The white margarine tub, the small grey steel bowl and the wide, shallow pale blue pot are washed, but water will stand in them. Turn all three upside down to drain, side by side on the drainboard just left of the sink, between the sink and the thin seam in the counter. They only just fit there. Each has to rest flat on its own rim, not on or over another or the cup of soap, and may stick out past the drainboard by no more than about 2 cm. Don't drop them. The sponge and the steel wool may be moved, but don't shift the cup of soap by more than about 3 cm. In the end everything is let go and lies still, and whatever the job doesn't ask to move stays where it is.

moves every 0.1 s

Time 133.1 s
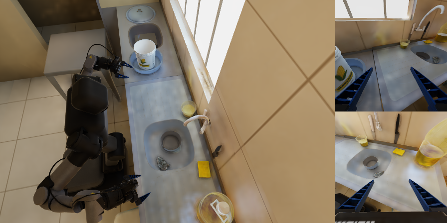C560 R470771290569558542553499415101e360748272 L429771492595525482482497402101e334780456

L500501504502499501500e498498501
L498505514509498504500e494492506
L495510529519496508500e488484511
L492511543528495512500e484475516
L488510554536496516500e481466521
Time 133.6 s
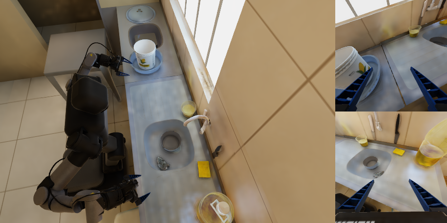C560 R470771290569558542553499415101e360748272 L426775507591541499486528405101e329773461

L486504562543498520500e481458524
L486497567548502523500e483451526
L489486566553507525500e487446527
L495477562556512527500e493442526
L507470553556517529500e500441526
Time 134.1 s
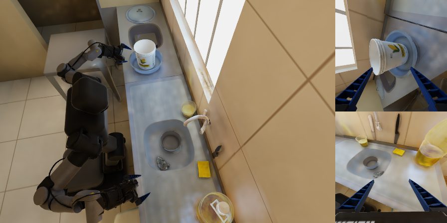C560 R470771290569558542553499415101e360748272 L421770538573557537458580457101e322750473

L520467540555522530500e508441526
L533468525553527531500e514445524
L543475509549530530500e520450522
L549484495544531527500e524457520
L549495485538530524500e525464517
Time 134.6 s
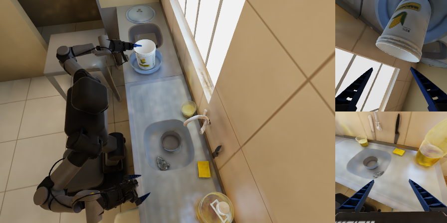C560 R470771290569558542553499415101e360748272 L442754549570547554429534562101e331723486

L546504478531528521500e525471514
L538510476524524517500e522479512
L527510480517518512500e517486508
L515508487510511507500e510492505
L506505494504504503500e504497502
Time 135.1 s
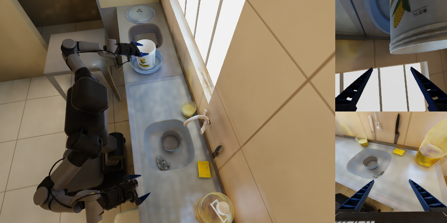C560 R470771290569558542553499415101e360748272 L456757540576546546451494587101e340714490

L501503498
L500502499
hold
hold
L502506501500501501474
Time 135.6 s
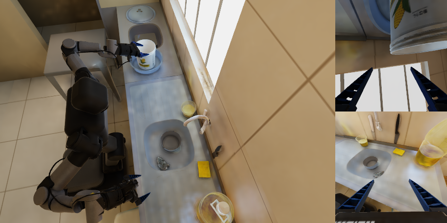C560 R470771290569558542553499415101e360748272 L457758540576546546451493587096e340714491

L504511503500501501474
L504513506500500500485
L505513506
L505513505
L506512504500500500479
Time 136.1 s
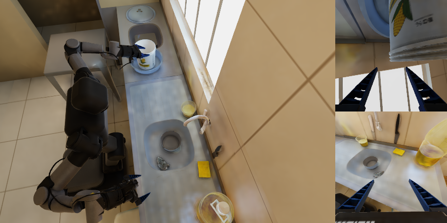C560 R470771290569558542553499415101e360748272 L459764543575547546451493587072e343716493

L507511505500500500480
L509511505500500500489
L508509504
L508509504500500500479
L508510505500500500480
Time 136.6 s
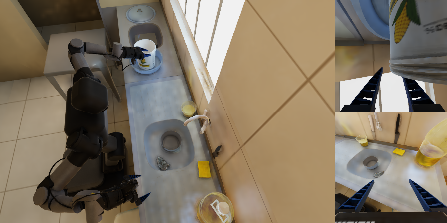C560 R470771290569558542553499415101e360748272 L462769545575547546451493587047e348718495

L508511504500500500489
L507510504
L504505502500501500463
L502501501500501500463
L501499500500500500478
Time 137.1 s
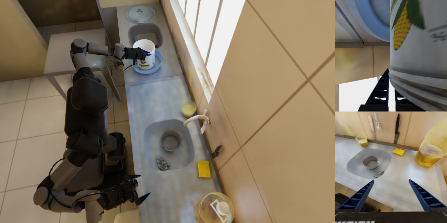C560 R470771290569558542553499415101e360748272 L465773546576547546452493587010e351719497

L500500500500500500491
L500500500500500499491
L500500500500500499491
L500494500
L500488500
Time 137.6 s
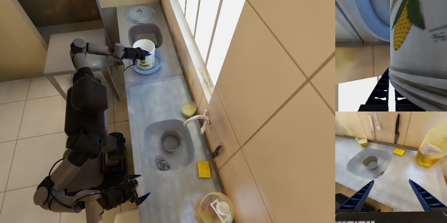C560 R470771290569558542553499415101e360748272 L465771546576547546451493587010e350719497

L501484500
L500484500
L500484500
L500484501
L500490501
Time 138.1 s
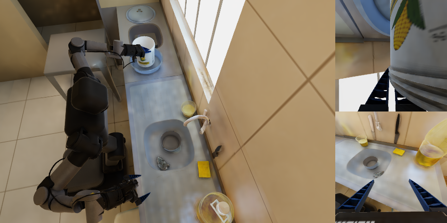C560 R470771290569558542553499415101e360748272 L465765546576547546452493587010e350715496

L500489501
L500487501
L500483501
L499484501
L499483502
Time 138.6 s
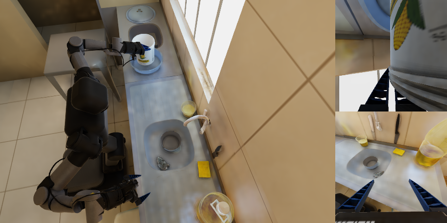C560 R470771290569558542553499415101e360748272 L465758546576547545452493587010e349713495

L499484502
L499489502
L499489502
L499486502
L500483502
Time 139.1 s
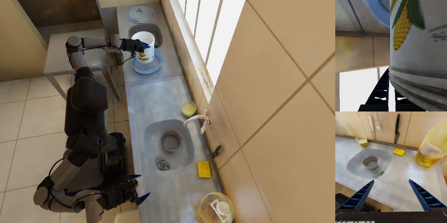C560 R470771290569558542553499415101e360748272 L465752545576547545452493587010e349711494

L499483502
L499483502
L499483503
L499488503
L499494502
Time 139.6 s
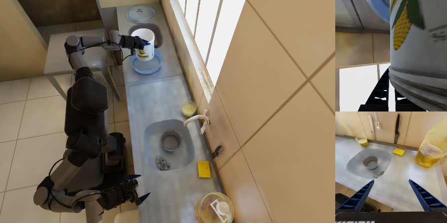C560 R470771290569558542553499415101e360748272 L465745546576547545452493587010e348710493

L499498502
L499498502
L499498502
L499498502
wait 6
L498498495498500499491e496502499
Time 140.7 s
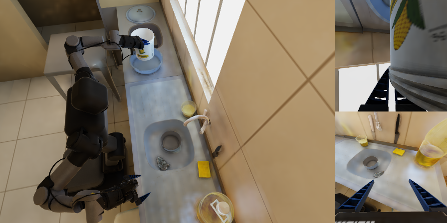C560 R470771290569558542553499415101e360748272 L465745546576546546451494587010e346711493

L494491480495503495491e483510495
L490485458491506489491e468524490
L488481440486510483491e460540485
L490479424484514480491e462554482
L493475415484516478491e470563481
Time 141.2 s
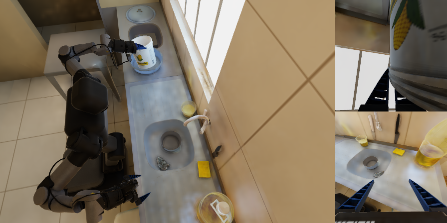C560 R470771290569558542553499415101e360748272 L459736519592533524468522592010e333727487

L496474413486517478491e482565482
L497476426488515481491e492556484
L498484452493510488491e499536490
L499493480497505495491e501515496
L500499495
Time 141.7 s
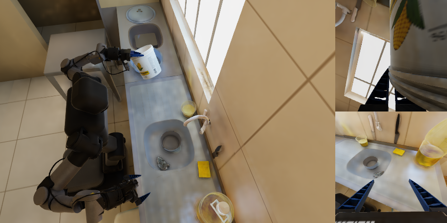C560 R470771290569558542553499415101e360748272 L458728494599513503492540591010e328747481

hold
hold
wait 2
L501503498498500500491e500500500
L503511495491502501491e501502500
L506521490481504502491e503505501
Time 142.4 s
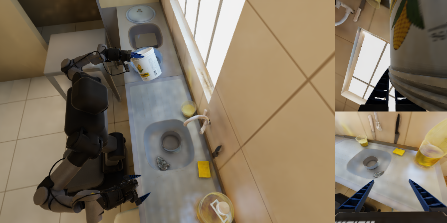C560 R470771290569558542553499415101e360748272 L459732492599514500493549587010e329748481

L508531487471505503491e504509501
L509538482464505504491e505512500
L509543478458505505491e505514499
L509545473453506506491e506515499
L509547470448505508491e507516499
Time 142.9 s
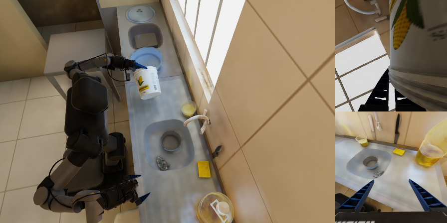C560 R470771290569558542553499415101e360748272 L464752481597515478493594532010e332754481

L508547468446504510491e508517498
L507546466447503511491e508517498
L505546465447502512491e508516497
L503545465449502514491e507516497
L502543466453501515491e507515497
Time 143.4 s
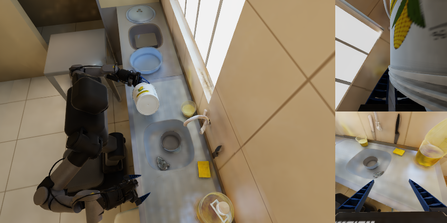C560 R470771290569558542553499415101e360748272 L466775463593507464472578443010e335762480

L501539468458501514491e507513497
L499536470464501514491e506511497
L498530475471500512491e504509497
L498521480479500509491e503506497
L498514488487500506491e502504498
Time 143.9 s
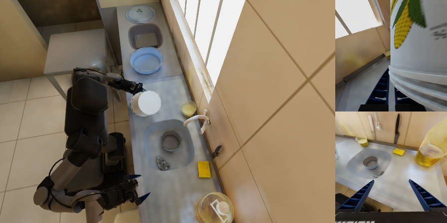C560 R470771290569558542553499415101e360748272 L466790451592505460461532414010e338767479

L499505496495500502491e501502499
hold
hold
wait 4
L500506500
L501512500
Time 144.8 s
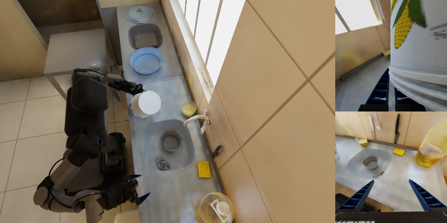C560 R470771290569558542553499415101e360748272 L466791450592505460461529413010e338768478

L500516499
L500511499
L500511499
L500513499
L500514500
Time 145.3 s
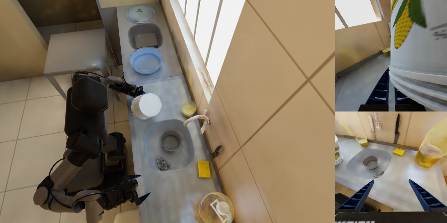C560 R470771290569558542553499415101e360748272 L466799450592505460461529413010e339771476

L496513499501504504505
L493512498502508508500
L492513502503510510514
L492513504503510510506
L494511505503510510514
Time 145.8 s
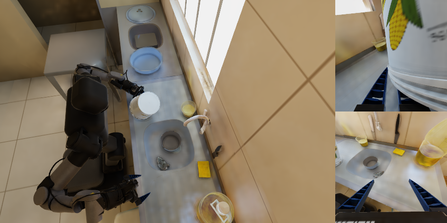C560 R470771290569558542553499415101e360748272 L463804451583518448445524420020e344763486

L495511505502510510509
L496510506502510509519
L496510506503509509513
L496510505503509510519
L496511505503510510513
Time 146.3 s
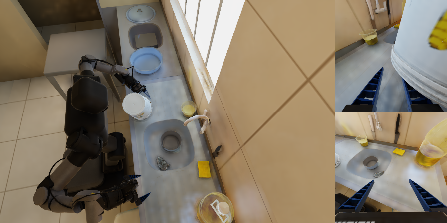C560 R470771290569558542553499415101e360748272 L460809453569533435429515432047e355752496

L497511505503510509519
L498511505503510509514
L501511499503510509519
L505511495503510509513
L504506495502506505507
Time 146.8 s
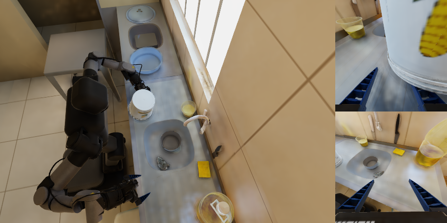C560 R470771290569558542553499415101e360748272 L460814453551545427416505445074e368749500

L504506495502505505514
L503510493502507508513
L504506495502506505507
L500502503
L494502510
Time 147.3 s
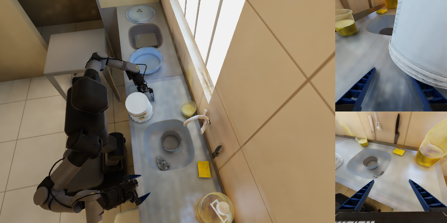C560 R470771290569558542553499415101e360748272 L461816451541550424412500452087e375749500

L493501514
L493501515
L495501511
L495501510
L493501512
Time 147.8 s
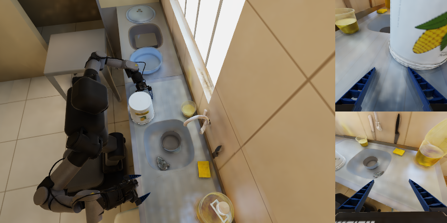C560 R470771290569558542553499415101e360748272 L458816457541550424412500452087e374748500

L493501514
L493501514
L495501511
L495497509500500500507
L496491508500500500507
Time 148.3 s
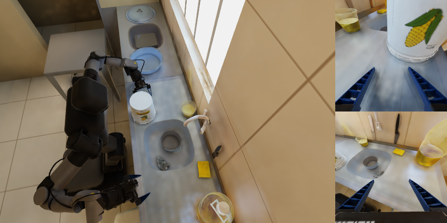C560 R470771290569558542553499415101e360748272 L455815462541550424412500452092e372747501

L496488509
L497491506
L496492505500500500507
L496490506500500500507
L495488507
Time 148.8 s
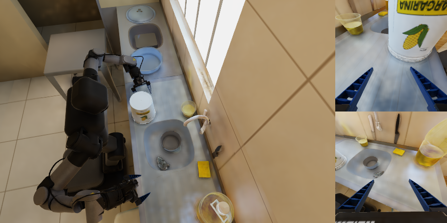C560 R470771290569558542553499415101e360748272 L454809465542549424412500452100e371743502

L496491506
L498497503
hold
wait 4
R501501501e501502500
R503505503502499500500e503506500
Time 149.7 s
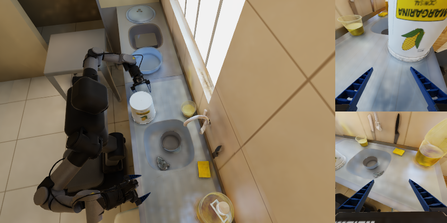C560 R470771290569558543553499415101e360749272 L453808466542550424412500452100e370741502

R505510508505497499500e507513500
R508515513507496499500e511519501
R511519520508495499500e515525501
R515523527509493499500e520529502
R517526535511490499500e526533503
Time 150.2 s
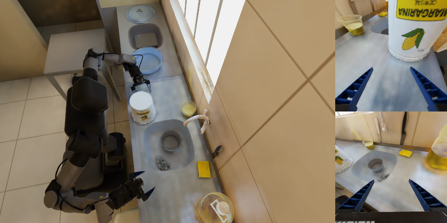C560 R475781299565551556561509421101e368759273 L453808466542550424412500452100e370741502

R518527544511488499500e531535505
R519527554511486498500e534535508
R518526565511483498500e539535511
R515524574510481499500e543533513
R511520581509479498500e547530516
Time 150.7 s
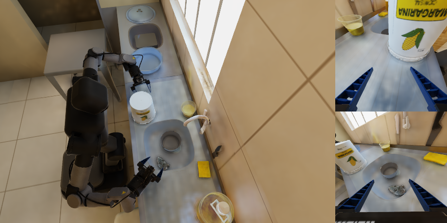C560 R483795330546538580581519444101e386776277 L453808466542550424412500452100e370741502

R505517586507476497500e549526519
R499515589506475496500e551522521
R493511589504474495500e551517523
R486510585502474495500e550512524
R480508579500474494500e548508525
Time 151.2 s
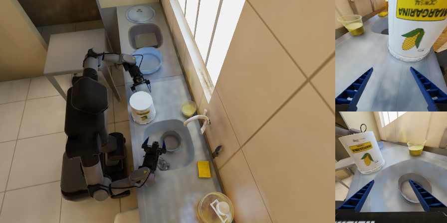C560 R479803373509531595598515486101e410785288 L453808466542550424412500452100e370741502

R475509571498474494500e545504525
R473509562497476493500e542500524
R473509552496478493500e537497522
R474509542496480493500e532496521
R477509533496483493500e527495518
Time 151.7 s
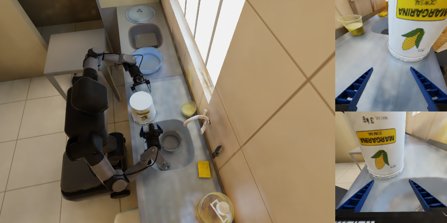C560 R466808399476538590597504524101e428785299 L453808466542550424412500452100e370741502

R481509524496486495500e521495515
R486507516497490496500e515496511
R492503509498494497500e509497506
R497501504e504499503
hold
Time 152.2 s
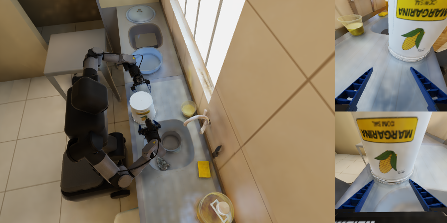C560 R461810405468543584593500536101e434783303 L453808466542550424412500452100e370741502

hold
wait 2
R498501506
R496501511
R494501514
R495500511
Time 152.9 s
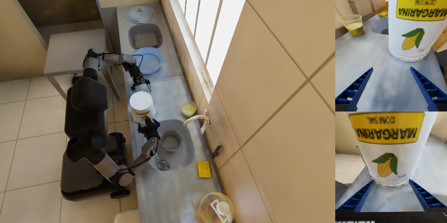C560 R459811409467543584593500536101e434784305 L453808466542550424412500452100e370741502

R496500510e505496499
R496500510e506496499
R496502509
R496502509
R496501508
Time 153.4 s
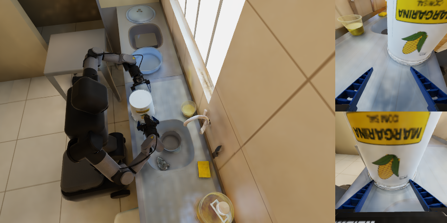C560 R458811414468542585593500536101e436783306 L453808466542550424412500452100e370741502

R499497500
R502493492
R504490489
R505490488
R505491488
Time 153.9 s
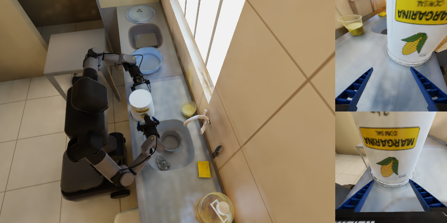C560 R458807410467542584593500536101e436782304 L453808466542550424412500452100e370741502

R504494492
R502498496e503495493
Re503495495
hold
hold
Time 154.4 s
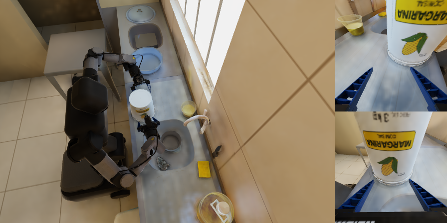C560 R459806409467543584593500536101e437780302 L453808466542550424412500452100e370741502

hold
R502498499501501501500e498500498
R507495494502505502500e493502495
R514492487503509504500e486505490
R520490478504513506500e479507486
R526488469505517507500e472507482
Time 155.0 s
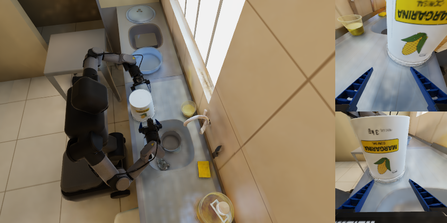C560 R466802403477536590597504523101e431782298 L453808466542550424412500452100e370741502

R530488459506521508500e466507478
R532488448506523508500e460505476
R531490437504525508500e456503475
R528491427502526507500e453499475
R523493420501526506500e450495476
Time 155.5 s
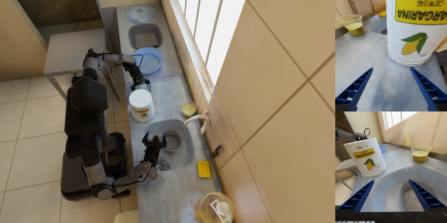C560 R481795373513528595597516482101e410783286 L453808466542550424412500452100e370741502

R517493416499526505500e450490477
R510492416497524504500e451486479
R503491419496522503500e454482481
R498490424495520503500e457480484
R494489433493518503500e461479487
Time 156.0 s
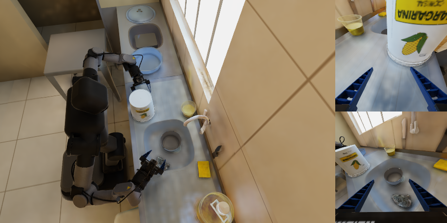C560 R485790333547535581581520445101e388776277 L453808466542550424412500452100e370741502

R492489444493515502500e467480490
R491490456494511501500e473482493
R492492468496508501500e481486495
R495495481497505501500e489491497
R498498493e496496499
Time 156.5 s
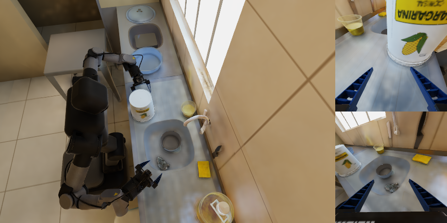C560 R482786316558541570571516432101e378769274 L453808466542550424412500452100e370741502

hold
hold
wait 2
L498501502501500502500e500497501
L495502506504500505500e502489502
L492503513509500509500e503479503
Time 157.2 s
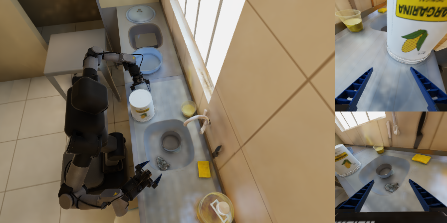C560 R482786316558542570571516431101e377769274 L452809468539555426413497452100e371737502

L489502521513499513500e505469502
L485500529517497516500e505461501
L482498537520495517500e504454498
L480493545523492517500e504450494
L478487552525489516500e502447490
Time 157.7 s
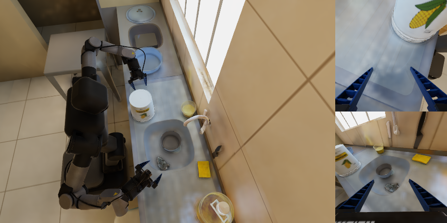C560 R482786316558542570571516431101e377769274 L443808487524586455422490439100e373716501

L478479555526488514500e501448485
L478473557526486512500e498451482
L480468554525485509500e498453478
L480465549523486506500e497457476
L481465543520487504500e495464477
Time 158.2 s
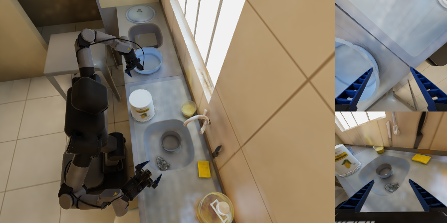C560 R482786316558542570571516431101e377769274 L431793515513599502442509419100e372693491

L484468534517488502500e494472479
L489475524513492500500e495480484
L494485513507496500500e497488490
L497494504e499496496
hold
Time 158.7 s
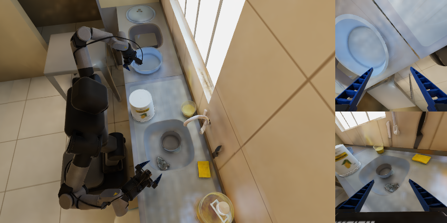C560 R482786316558542570571516431101e377769274 L427784524511598518451521416100e370685485

hold
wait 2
L502505502500500500492
L503511505500500500492
L504514506500500500495
L505514506
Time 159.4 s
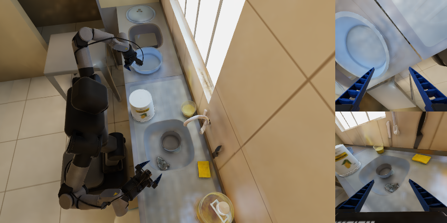C560 R482786316558542570571516431101e377769274 L428788526510598519451521416093e371687487

L504508503
L503508503499500500491
L504510505500500499491
L504514506500500500494
L505514506
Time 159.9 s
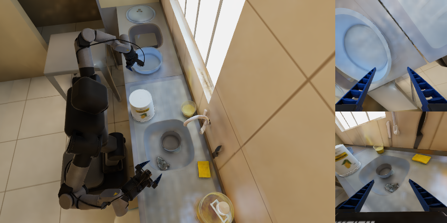C560 R482786316558542570571516431101e377769274 L430793528510598519451521416084e373692491

L503508503
L503508503499500500491
L504511505500500499491
L504514505500500499495
L504513505
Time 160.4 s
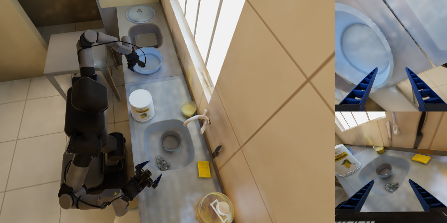C560 R482786316558542570571516431101e377769274 L431798531511598519451522416075e374697494

L503508503
L502509502499500500480
L502512502500500500480
L502516502500500500489
L502515502
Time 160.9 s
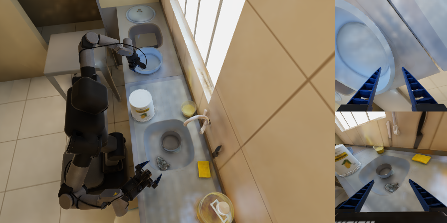C560 R482786316558542570571516431101e377769274 L432804532511598519450522416056e373704498

L502512501
L502512501499500500480
L502513502499500500480
L503514502500500499489
L504514502
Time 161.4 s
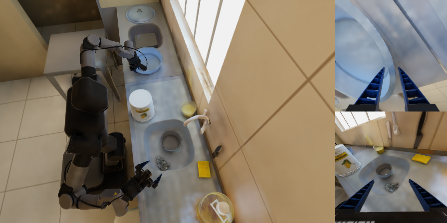C560 R482786316558542570571516431101e377769274 L433811534511598519450521416037e373712500

L503511501
L501506500499499500463
L501502501499499500463
L501500500500500500478
L501500499500500500487
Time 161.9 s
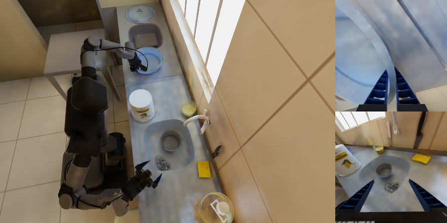C560 R482786316558542570571516431101e377769274 L433813534510598518451521416014e373716501

L501500499500500500487
L501500500500500500487
L500494500
L500488500
L501484501
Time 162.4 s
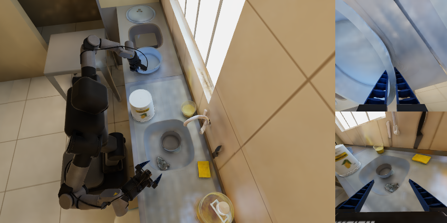C560 R482786316558542570571516431101e377769274 L433811534510598518451521415013e373713501

L501484501
L500487501
L500487501
L501485501
L501484502
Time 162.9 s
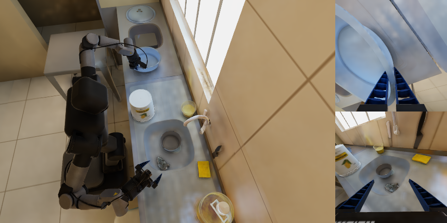C560 R482786316558542570571516431101e377769274 L433804533510598518451520415012e373707499

L501484502
L501485502
L502491502
L503495502
L503497502
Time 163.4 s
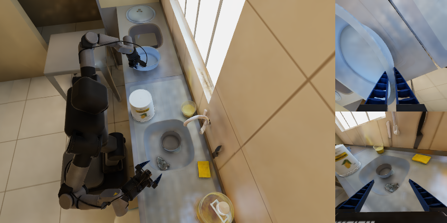C560 R482786316558542570571516431101e377769274 L433800533510598518451520415012e373704498

L503497502
L503497502
L502498502
L502498502
L501498501
hold
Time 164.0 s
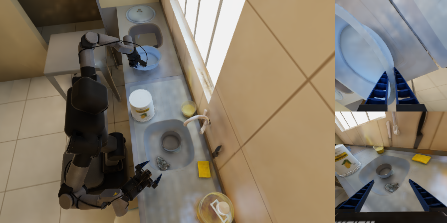C560 R482786316558542570571516431101e377769274 L433800534510598518451521416012e373704497

hold
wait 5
L502497499499497499490e500499500
L509487495496491496490e501497499
L518473490492482493490e501494498
L529458483488476489490e502492496
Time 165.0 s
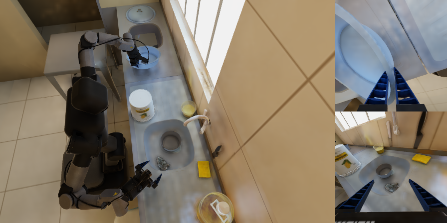C560 R482786316558542570571516431101e377769274 L438793530514598511470515406012e374702497

L536447475483473487490e502489495
L540437466479473486490e502488494
L541429460477474486490e502488494
L537425455475478487490e501489494
L533424454476484488490e501489494
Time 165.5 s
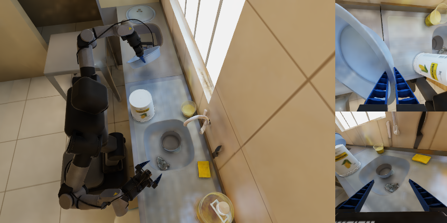C560 R482786316558542570571516431101e377769274 L457759509537591483515476404012e375696494

L525430458478489490490e501491495
L517445467483493492490e500493496
L508467480489496496490e500496498
L503486492496499498490e500499499
L501497498
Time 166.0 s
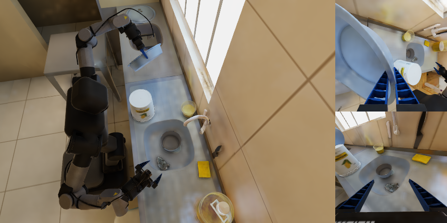C560 R482786316558542570571516431101e377769274 L463740498547582469521455413012e375694492

hold
hold
hold
L502501497496500499490e500504502
L507502492489501494490e499514508
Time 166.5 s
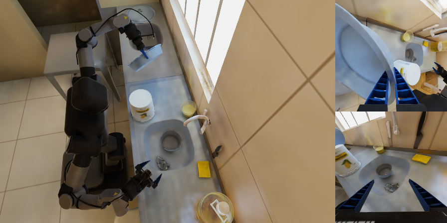C560 R482786316558542570571516431101e377769274 L464740497549580465519451415012e375696493

L513504486480501488490e497528515
L520503482471501484490e497542520
L526500479464501480490e502554520
L533496478460500477490e507560517
L534496482458497479490e511565512
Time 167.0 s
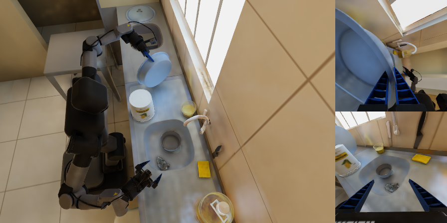C560 R482786316558542570571516431101e377769274 L477740487568529432495410457012e376720501

L536497485458496481490e518567505
L536498486460496483490e523564498
L535502487463497487490e526557492
L531504487469498491490e525547489
L524504489477498494490e520534489
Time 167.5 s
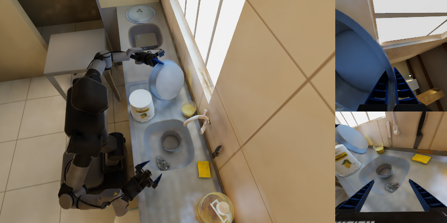C560 R482786316558542570571516431101e377769274 L493741482573472438474404512012e386747500

L514502492486499497490e511520492
L505499496494500498490e505508497
L500496499
L499496499
L498496498
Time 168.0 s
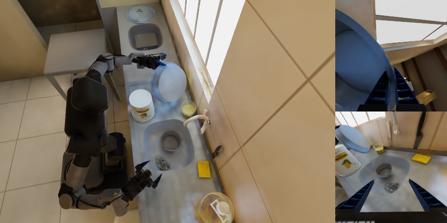C560 R482786316558542570571516431101e377769274 L497743481574464443471407522012e389752498

L498496498
L498496499
L499497499
L500498500
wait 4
L501505501500499498505
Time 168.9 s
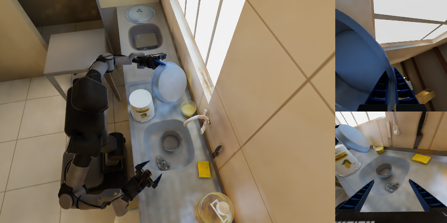C560 R482786316558542570571516431101e377769274 L497742480573462443470407523012e389752498

L502511502499497497500
L502515503499496496500
L502515504499496496500
L502513503500497497500
L501513500499499497500
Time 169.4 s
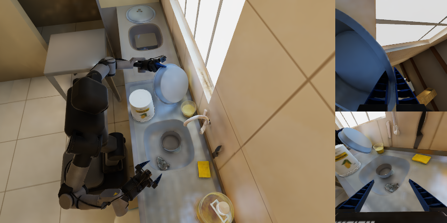C560 R482786316558542570571516431101e377769274 L497748482573456447463410523012e392759495

L500513499498500497500
L501516498498500498500
L501516499499500498500
L501511498
L498509501502500503500
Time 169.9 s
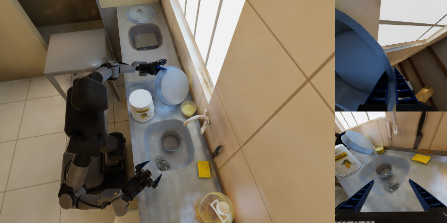C560 R482786316558542570571516431101e377769274 L498754482572453449460412525012e396763491

L494509504505500506500
L493512506507500507500
L493515506507500507500
L492517507507500508500
L493516506507500508500
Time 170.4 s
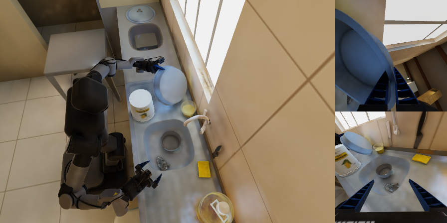C560 R482786316558542570571516431101e377769274 L494757485575464444468407517012e391759495

L493516506507500508500
L492519507508500509500
L493522507508499509500
L494524507508499509531
L493527507508499510530
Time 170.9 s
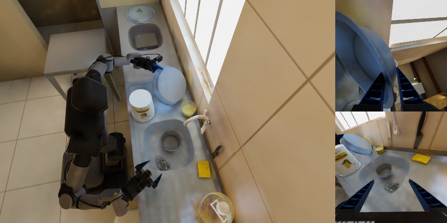C560 R482786316558542570571516431101e377769274 L491762488578479441479403506034e387753498

L492522507507500509520
L494515505506500506500
L495516504505501507512
L494518504506502509511
L493519505506502509506
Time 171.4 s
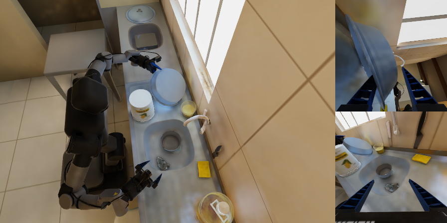C560 R482786316558542570571516431101e377769274 L488769490579494438491400498056e386749500

L495514504505501506500
L496515504505501507512
L496517503505502508512
L495519503506502509506
L496516503505502507500
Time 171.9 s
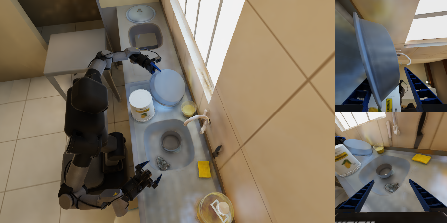C560 R482786316558542570571516431101e377769274 L486775491576508436502400491068e387747500

L498516502505501507512e503500499
L500519500504501508512
L500519499504501508506
L500517499505502507500
L500517499505501507511
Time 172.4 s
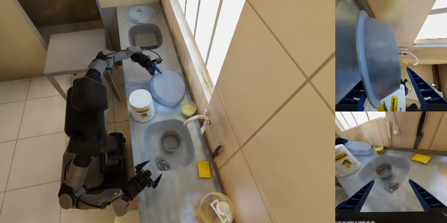C560 R482786316558542570571516431101e377769274 L486782491573521435514402484082e389746500

L501518498504501507511
L500520498504502508507
L501519498505501507500
L501514499504501505500
L500514499504501505509
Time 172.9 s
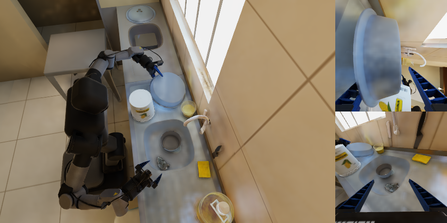C560 R482786316558542570571516431101e377769274 L487788489569532435523405478094e392745499

L502516499504500505509
L502519498505499505505
L501519498505500505500
L500518499505500505500
L501518500505500505500
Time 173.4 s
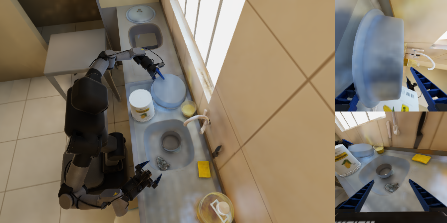C560 R482786316558542570571516431101e377769274 L489795488566541437530409472101e394745499

L500518498505500505500
L501519499505500505500
L500519499504500505500
L501519499504500504500
L500517500504500504500
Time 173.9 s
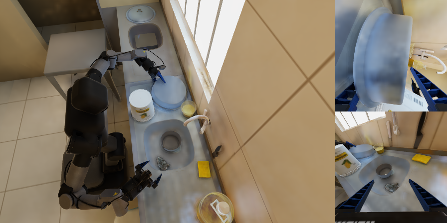C560 R482786316558542570571516431101e377769274 L490802487563549440536413466101e395745499

L495511505503500503500
L491506510
L487505514
L487505514
L488504514
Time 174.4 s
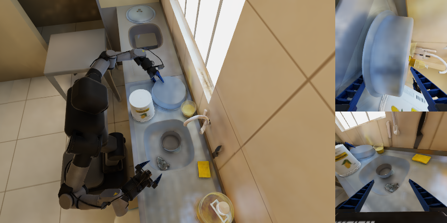C560 R482786316558542570571516431101e377769274 L486803490562551440537414465101e395745499

L487504514
L487504514
L487505513
L488504513
L488504514
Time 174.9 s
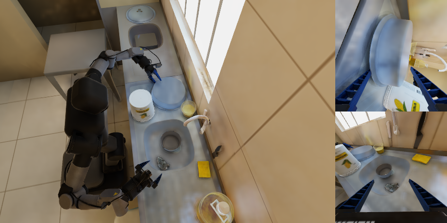C560 R482786316558542570571516431101e377769274 L481804495562551440537414465101e393745499

L488504513
L489504511
L490506510
L491501509
L491496508
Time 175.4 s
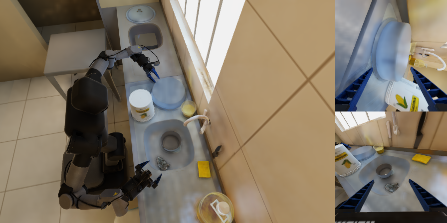C560 R482786316558542570571516431101e377769274 L477802499562550440536414465101e393744499

L490493509
L492499507
L492499506
L491496507
L490493509
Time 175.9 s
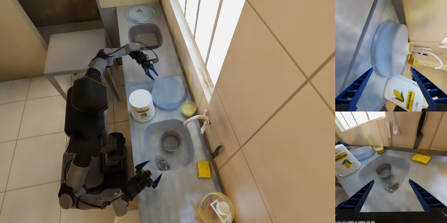C560 R482786316558542570571516431101e377769274 L475797501562550440536414465101e391742500

L493498506
L495503504
L496506502
L497506502
L497506502
L497506502
L497505502
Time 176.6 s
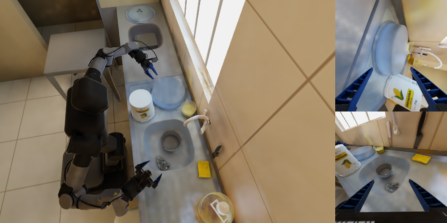C560 R482786316558542570571516431101e377769274 L473796503562551441537414465101e390741501

L498503501
L499502501
hold
hold
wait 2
L509483494501503494500e501495501
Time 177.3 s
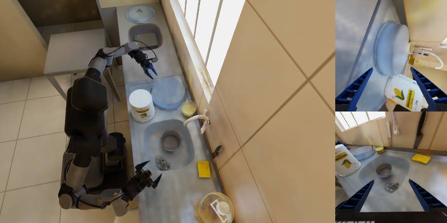C560 R482786316558542570571516431101e377769274 L473796503562551440536414464101e390739501

L529439480504511481500e506485501
L544389463507519468500e511473500
L540360452510524460500e512466499
L522369452511522461500e508467498
L507410466508515473500e503477499
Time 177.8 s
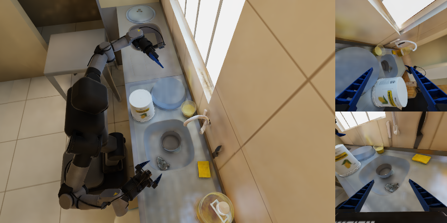C560 R482786316558542570571516431101e377769274 L488744484561526425473418449101e394728500

L500462485503506489500e501491499
L500492496
L499500500
hold
hold
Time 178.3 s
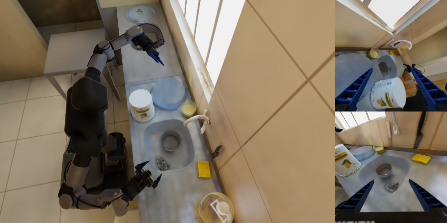C560 R482786316558542570571516431101e377769274 L488738481560524424467421449101e394726500

L501503497500501501500e504501499
L504514489502503503500e508504498
L508530477505506505500e514508496
L511544464508510506500e520511494
L511556451510514506500e526514490
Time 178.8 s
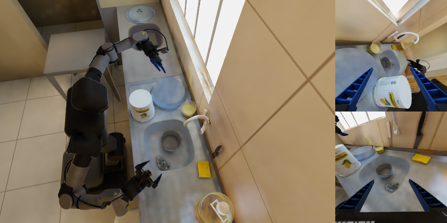C560 R482786316558542570571516431101e377769274 L491753471550535421467423445101e401730498

L509564440513517506500e531515487
L505569432517520506500e535515483
L500569427520524504500e539514477
L495568424522528502500e542512471
L490566425524530499500e542510466
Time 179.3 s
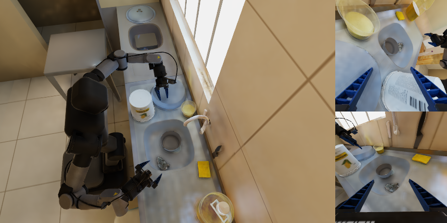C560 R482786316558542570571516431101e377769274 L492789436515566426448441437101e419737487

L488562428525532495500e540506462
L486557434526535491500e538503458
L486552442526536488500e535501454
L488543448525537486500e531498453
L492535453523536484500e527495451
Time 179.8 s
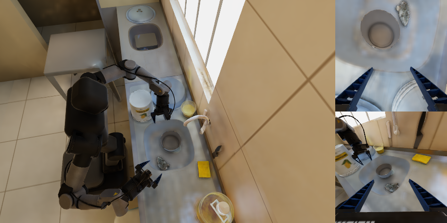C560 R482786316558542570571516431101e377769274 L487816406495593462408481465100e437738465

L495528457521535483500e522494453
L497522463519534483500e517494455
L499516466516531484500e512494459
L500511471514527486500e508494464
L500508476511523488500e505495471
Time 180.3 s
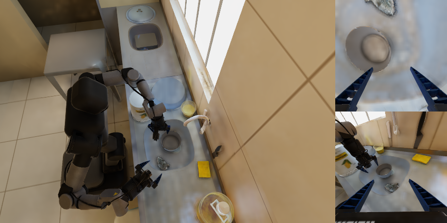C560 R482786316558542570571516431101e377769274 L486825389511599491402512517100e444735445

L500505482507517491500e503496479
L500503490504510495500e501498488
L500501497502504498500e501499495
hold
hold
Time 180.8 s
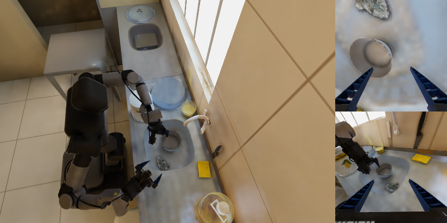C560 R482786316558542570571516431101e377769274 L486826385516599494406517530100e445734440

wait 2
Le501486494
Le501472487
L502498502e500472486
L502499502
L502499500
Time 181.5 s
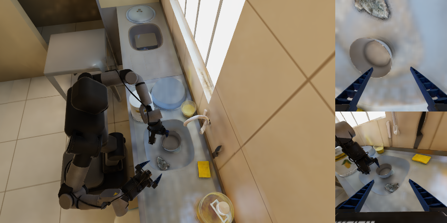C560 R482786316558542570571516431101e377769274 L486826385516599495406517531100e445728437

hold
hold
hold
hold
hold
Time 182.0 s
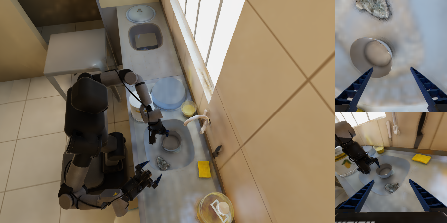C560 R482786316558542570571516431101e377769274 L486826385516599494406517530100e445726436

hold
hold
hold
L500506499500499499475
L501512498500498499475
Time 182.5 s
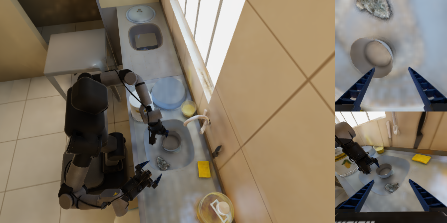C560 R482786316558542570571516431101e377769274 L487827384517598494406518529084e445727435

L501515497500498499485
L501513498
L501513499500499499480e500517502
L502515500500500499480e500520503
L499516498499500501489
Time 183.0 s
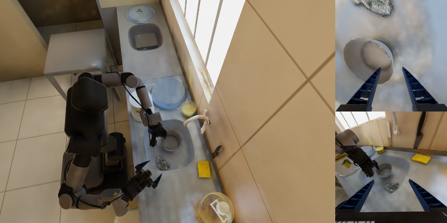C560 R482786316558542570571516431101e377769274 L488834384519598495406520528057e446733434

L501514498
L502514499500499500480
L502516500500499500480
L501516500500500501488e498518498
L502515500e498519499
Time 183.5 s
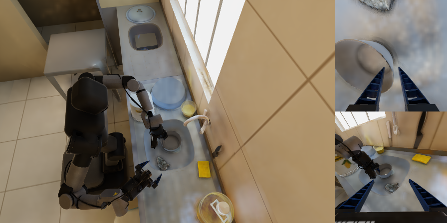C560 R482786316558542570571516431101e377769274 L489841383519598495406520528037e445739432

L500509499500499500463
L499503499500499500464
L499501500500500500478
L499500500500500500495
hold
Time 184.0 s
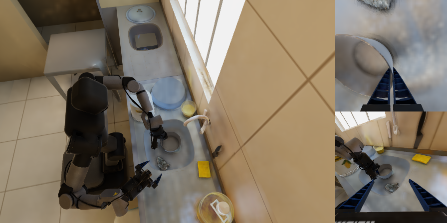C560 R482786316558542570571516431101e377769274 L489843383519598495406519528005e445741432

hold
L500494500
L500488500
L501484499
L501484499
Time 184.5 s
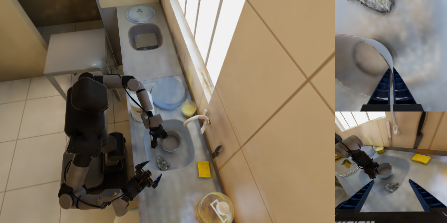C560 R482786316558542570571516431101e377769274 L489839383519598495406519528005e445739433

L501489499
L501488499
L500486500
L502483499
L501483499
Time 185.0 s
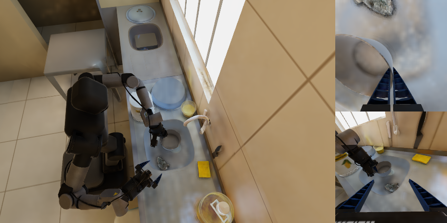C560 R482786316558542570571516431101e377769274 L489834383518598495406519528005e445735435

L501488499
L501495499
hold
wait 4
L499498499498499501496e500501503
L495497497495496505496e500503508
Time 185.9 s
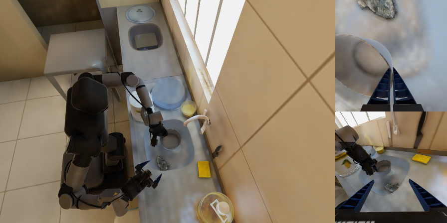C560 R482786316558542570571516431101e377769274 L488830383517598493405518526005e445734437

L490494496490492510496e499507515
L488489494485489513496e497511523
L489482493480486516496e495514530
L491473493476484519496e493516534
L498461497472482519496e489517538
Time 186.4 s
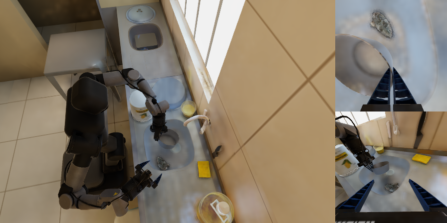C560 R482786316558542570571516431101e377769274 L482820379495592462400495502005e443740450

L506450503468481517496e485518543
L514440513465481515496e480518545
L521431526464482511496e476517544
L526425541464482507496e472515544
L528422556464482502496e469512542
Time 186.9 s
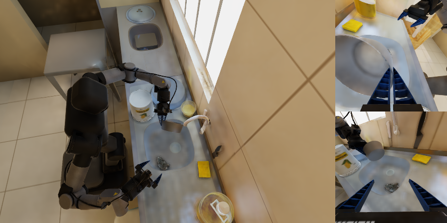C560 R482786316558542570571516431101e377769274 L491785390499549413406470484005e432747471

L526423568467482498496e467509539
L520426574471483494496e467507535
L513431575475484491496e468504530
L506440571479486491496e471502525
L501451561484489491496e477500518
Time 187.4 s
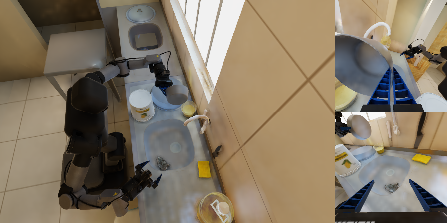C560 R482786316558542570571516431101e377769274 L498749426527503404408472473005e417750486

L498464546489492493496e483499513
L498479528494495496496e489499508
L499493511498498498496e495500503
L499499502
hold
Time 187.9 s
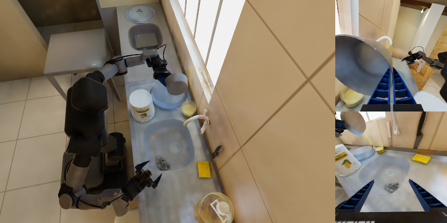C560 R482786316558542570571516431101e377769274 L497742435532494406408475470005e413750489

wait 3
L500500501e499501500
L498502502498499502496e496504501
L495506504495499505496e492509502
L492510507492499506496e488514502
L489511510490498508496e483518503
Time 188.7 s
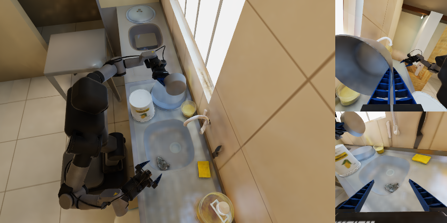C560 R482786316558542570571516431101e377769274 L495744438534489407410467471005e408753490

L486513512489497510496e478521503
L484513515487497511496e473522503
L481514519486496512496e469523502
L479515522485495512496e464523501
L476514526484494512496e459522500
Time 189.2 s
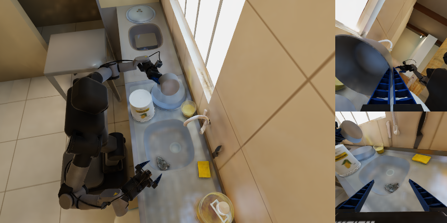C560 R482786316558542570571516431101e377769274 L487749446543476413420445475005e396763491

L473515528484494514496e455520499
L469513530484493514496e450517497
L467512532484492514496e447513495
L465511533485492513496e446508493
L463509533486491513496e445503491
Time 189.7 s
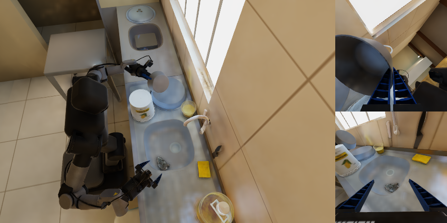C560 R482786316558542570571516431101e377769274 L470755463562465430441421487005e368770489

L462507532486491513496e445498489
L461504530487492513496e446493487
L461503527489492513496e449489486
L462500524490492512496e451485484
L464498520491493511496e455481484
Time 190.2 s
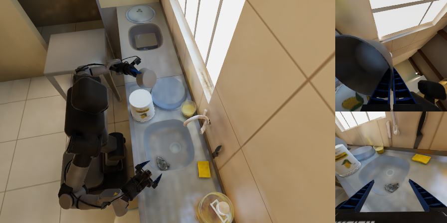C560 R482786316558542570571516431101e377769274 L450756476578467447461408499005e343766483

L467497517493493511496e460479484
L470496514494494510496e464478484
L473495511494495509496e469478485
L478496508495495509496e474478486
L482496505496496507496e479480487
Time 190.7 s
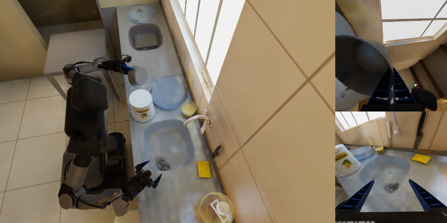C560 R482786316558542570571516431101e377769274 L437753482588476458476403506005e327755476

L485496503497497506496e484484490
L490497502498498504496e489488492
L494499501499499502496e494493496
L497500501e498497498
hold
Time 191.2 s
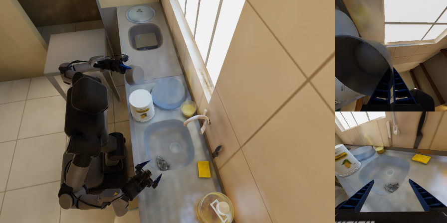C560 R482786316558542570571516431101e377769274 L434752483590479461481402508005e323751473

hold
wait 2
L499506500498501501509
L498512500496501502500
L498515500495502502500
L497515500495502501500
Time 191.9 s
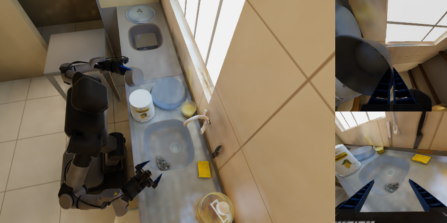C560 R482786316558542570571516431101e377769274 L433756483589479460483402514005e323752473

L498515500495502501500
L499509500497501501500
L500509500
L500513499
L500516499
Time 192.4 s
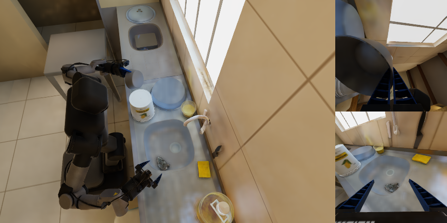C560 R482786316558542570571516431101e377769274 L432762483589479460484403517005e325755474

L500515500
L500512500
L500512499
L500514499499501499500
L500516500
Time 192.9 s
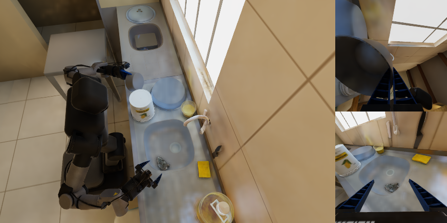C560 R482786316558542570571516431101e377769274 L432769484589478460484403518005e327758474

L501515500
L500512499
L500512499
L500514499
L500515499
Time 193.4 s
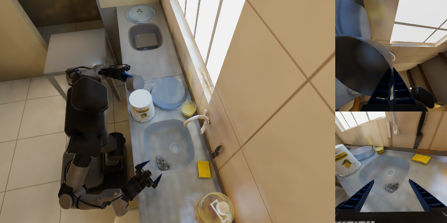C560 R482786316558542570571516431101e377769274 L432776484589478460484403518005e329762474

L500515499
L501513499
L496510501501500501500
L491509503502500503500
L488511505502500505500
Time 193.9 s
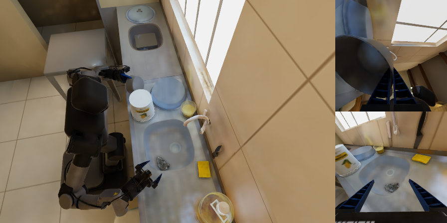C560 R482786316558542570571516431101e377769274 L429780484589479459484403517006e330764474

L493509504501500504500
L492511504501499505509
L489513505502499506500
L487515506503499507500
L488516506503500507509
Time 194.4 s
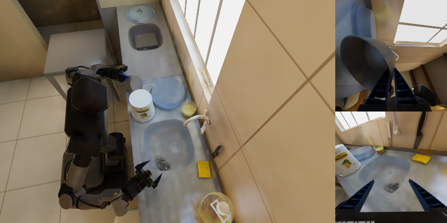C560 R482786316558542570571516431101e377769274 L425782486590484459489402515013e328760474

L487517506503500508500e496487505
L488517506503499508509e496487504
L488518505503499510524
L488518505504499512522
L490511504506500511526
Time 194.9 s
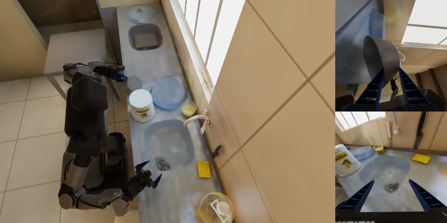C560 R482786316558542570571516431101e377769274 L419788489591500459504400509040e326753476

L492508503508500510514
L492510502508500509520
L493510502508500509514
L495511502508500510521
L495511502508500509514
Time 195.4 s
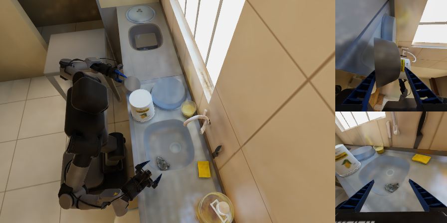C560 R482786316558542570571516431101e377769274 L416793491590521461521402495073e323743476

L502509498506500507520
L509507495504501506514e501487505
L512506493503501505508
L512507494504501505500
L507505495502501503500
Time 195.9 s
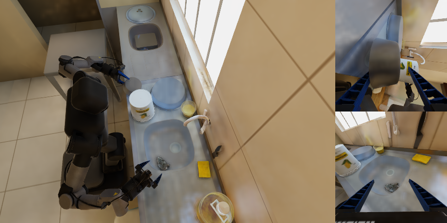C560 R482786316558542570571516431101e377769274 L420796489587532462529405488090e323738478

L507503495501500502511
L510506495502500503511
L512507493502501504506
L512507493502500504500
L511506493502500504500
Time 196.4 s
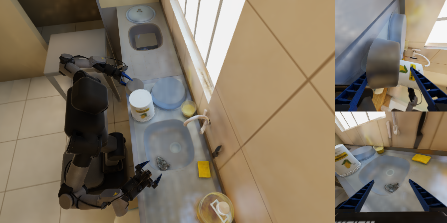C560 R482786316558542570571516431101e377769274 L426799487585538464535407485100e325736480

L507505494501501503500
L507506495501501503500
L510508495501500504500
L512508493501501504500
L512508493502501504500
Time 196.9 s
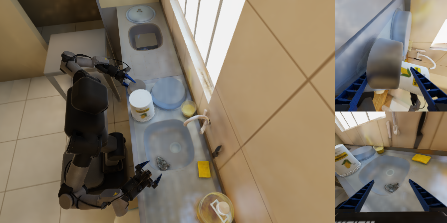C560 R482786316558542570571516431101e377769274 L431802485582544464541410483100e328734483

L511508493502500504500
L509507494501500503500
L499504499
L490502503
L486501506
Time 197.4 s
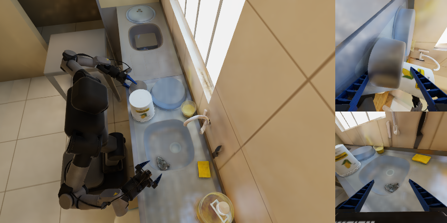C560 R482786316558542570571516431101e377769274 L431804484581547465543412482100e329733484

L487501506
L492501504
L492502504
L491501504
L490501505
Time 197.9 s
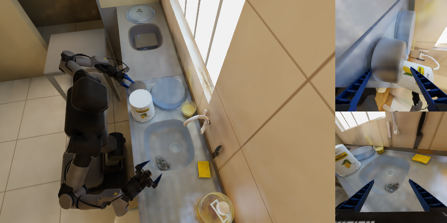C560 R482786316558542570571516431101e377769274 L427804486581547465543412482100e327733483

L491501505
L492501504
L493501504
L494501503
L494495503
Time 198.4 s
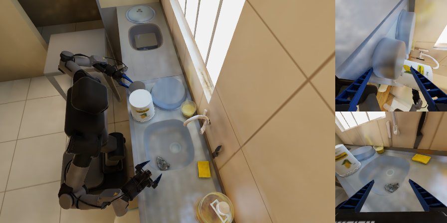C560 R482786316558542570571516431101e377769274 L424804487581547465543412482100e326732482

L494490503
L494487502
L495489502
L497495501
hold
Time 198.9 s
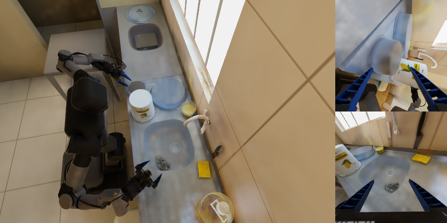C560 R482786316558542570571516431101e377769274 L421799488581547465543412482100e325729480

hold
hold
hold
hold
hold
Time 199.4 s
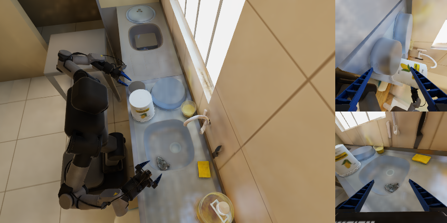C560 R482786316558542570571516431101e377769274 L421799488581547465543412482100e325729480

hold
hold
hold
hold
hold
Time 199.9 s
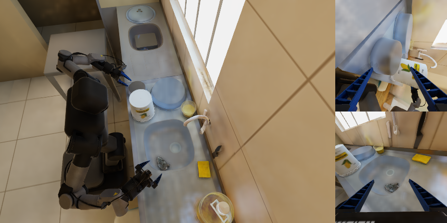C560 R482786316558542570571516431101e377769274 L421799488581547465543412482100e325729480

hold
hold
hold
hold
hold
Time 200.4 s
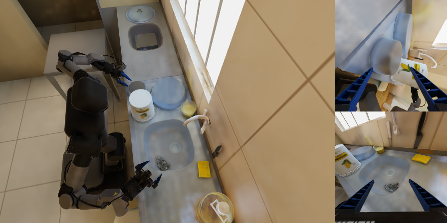C560 R482786316558542570571516431101e377769274 L421799488581547465543412482100e325729480

done
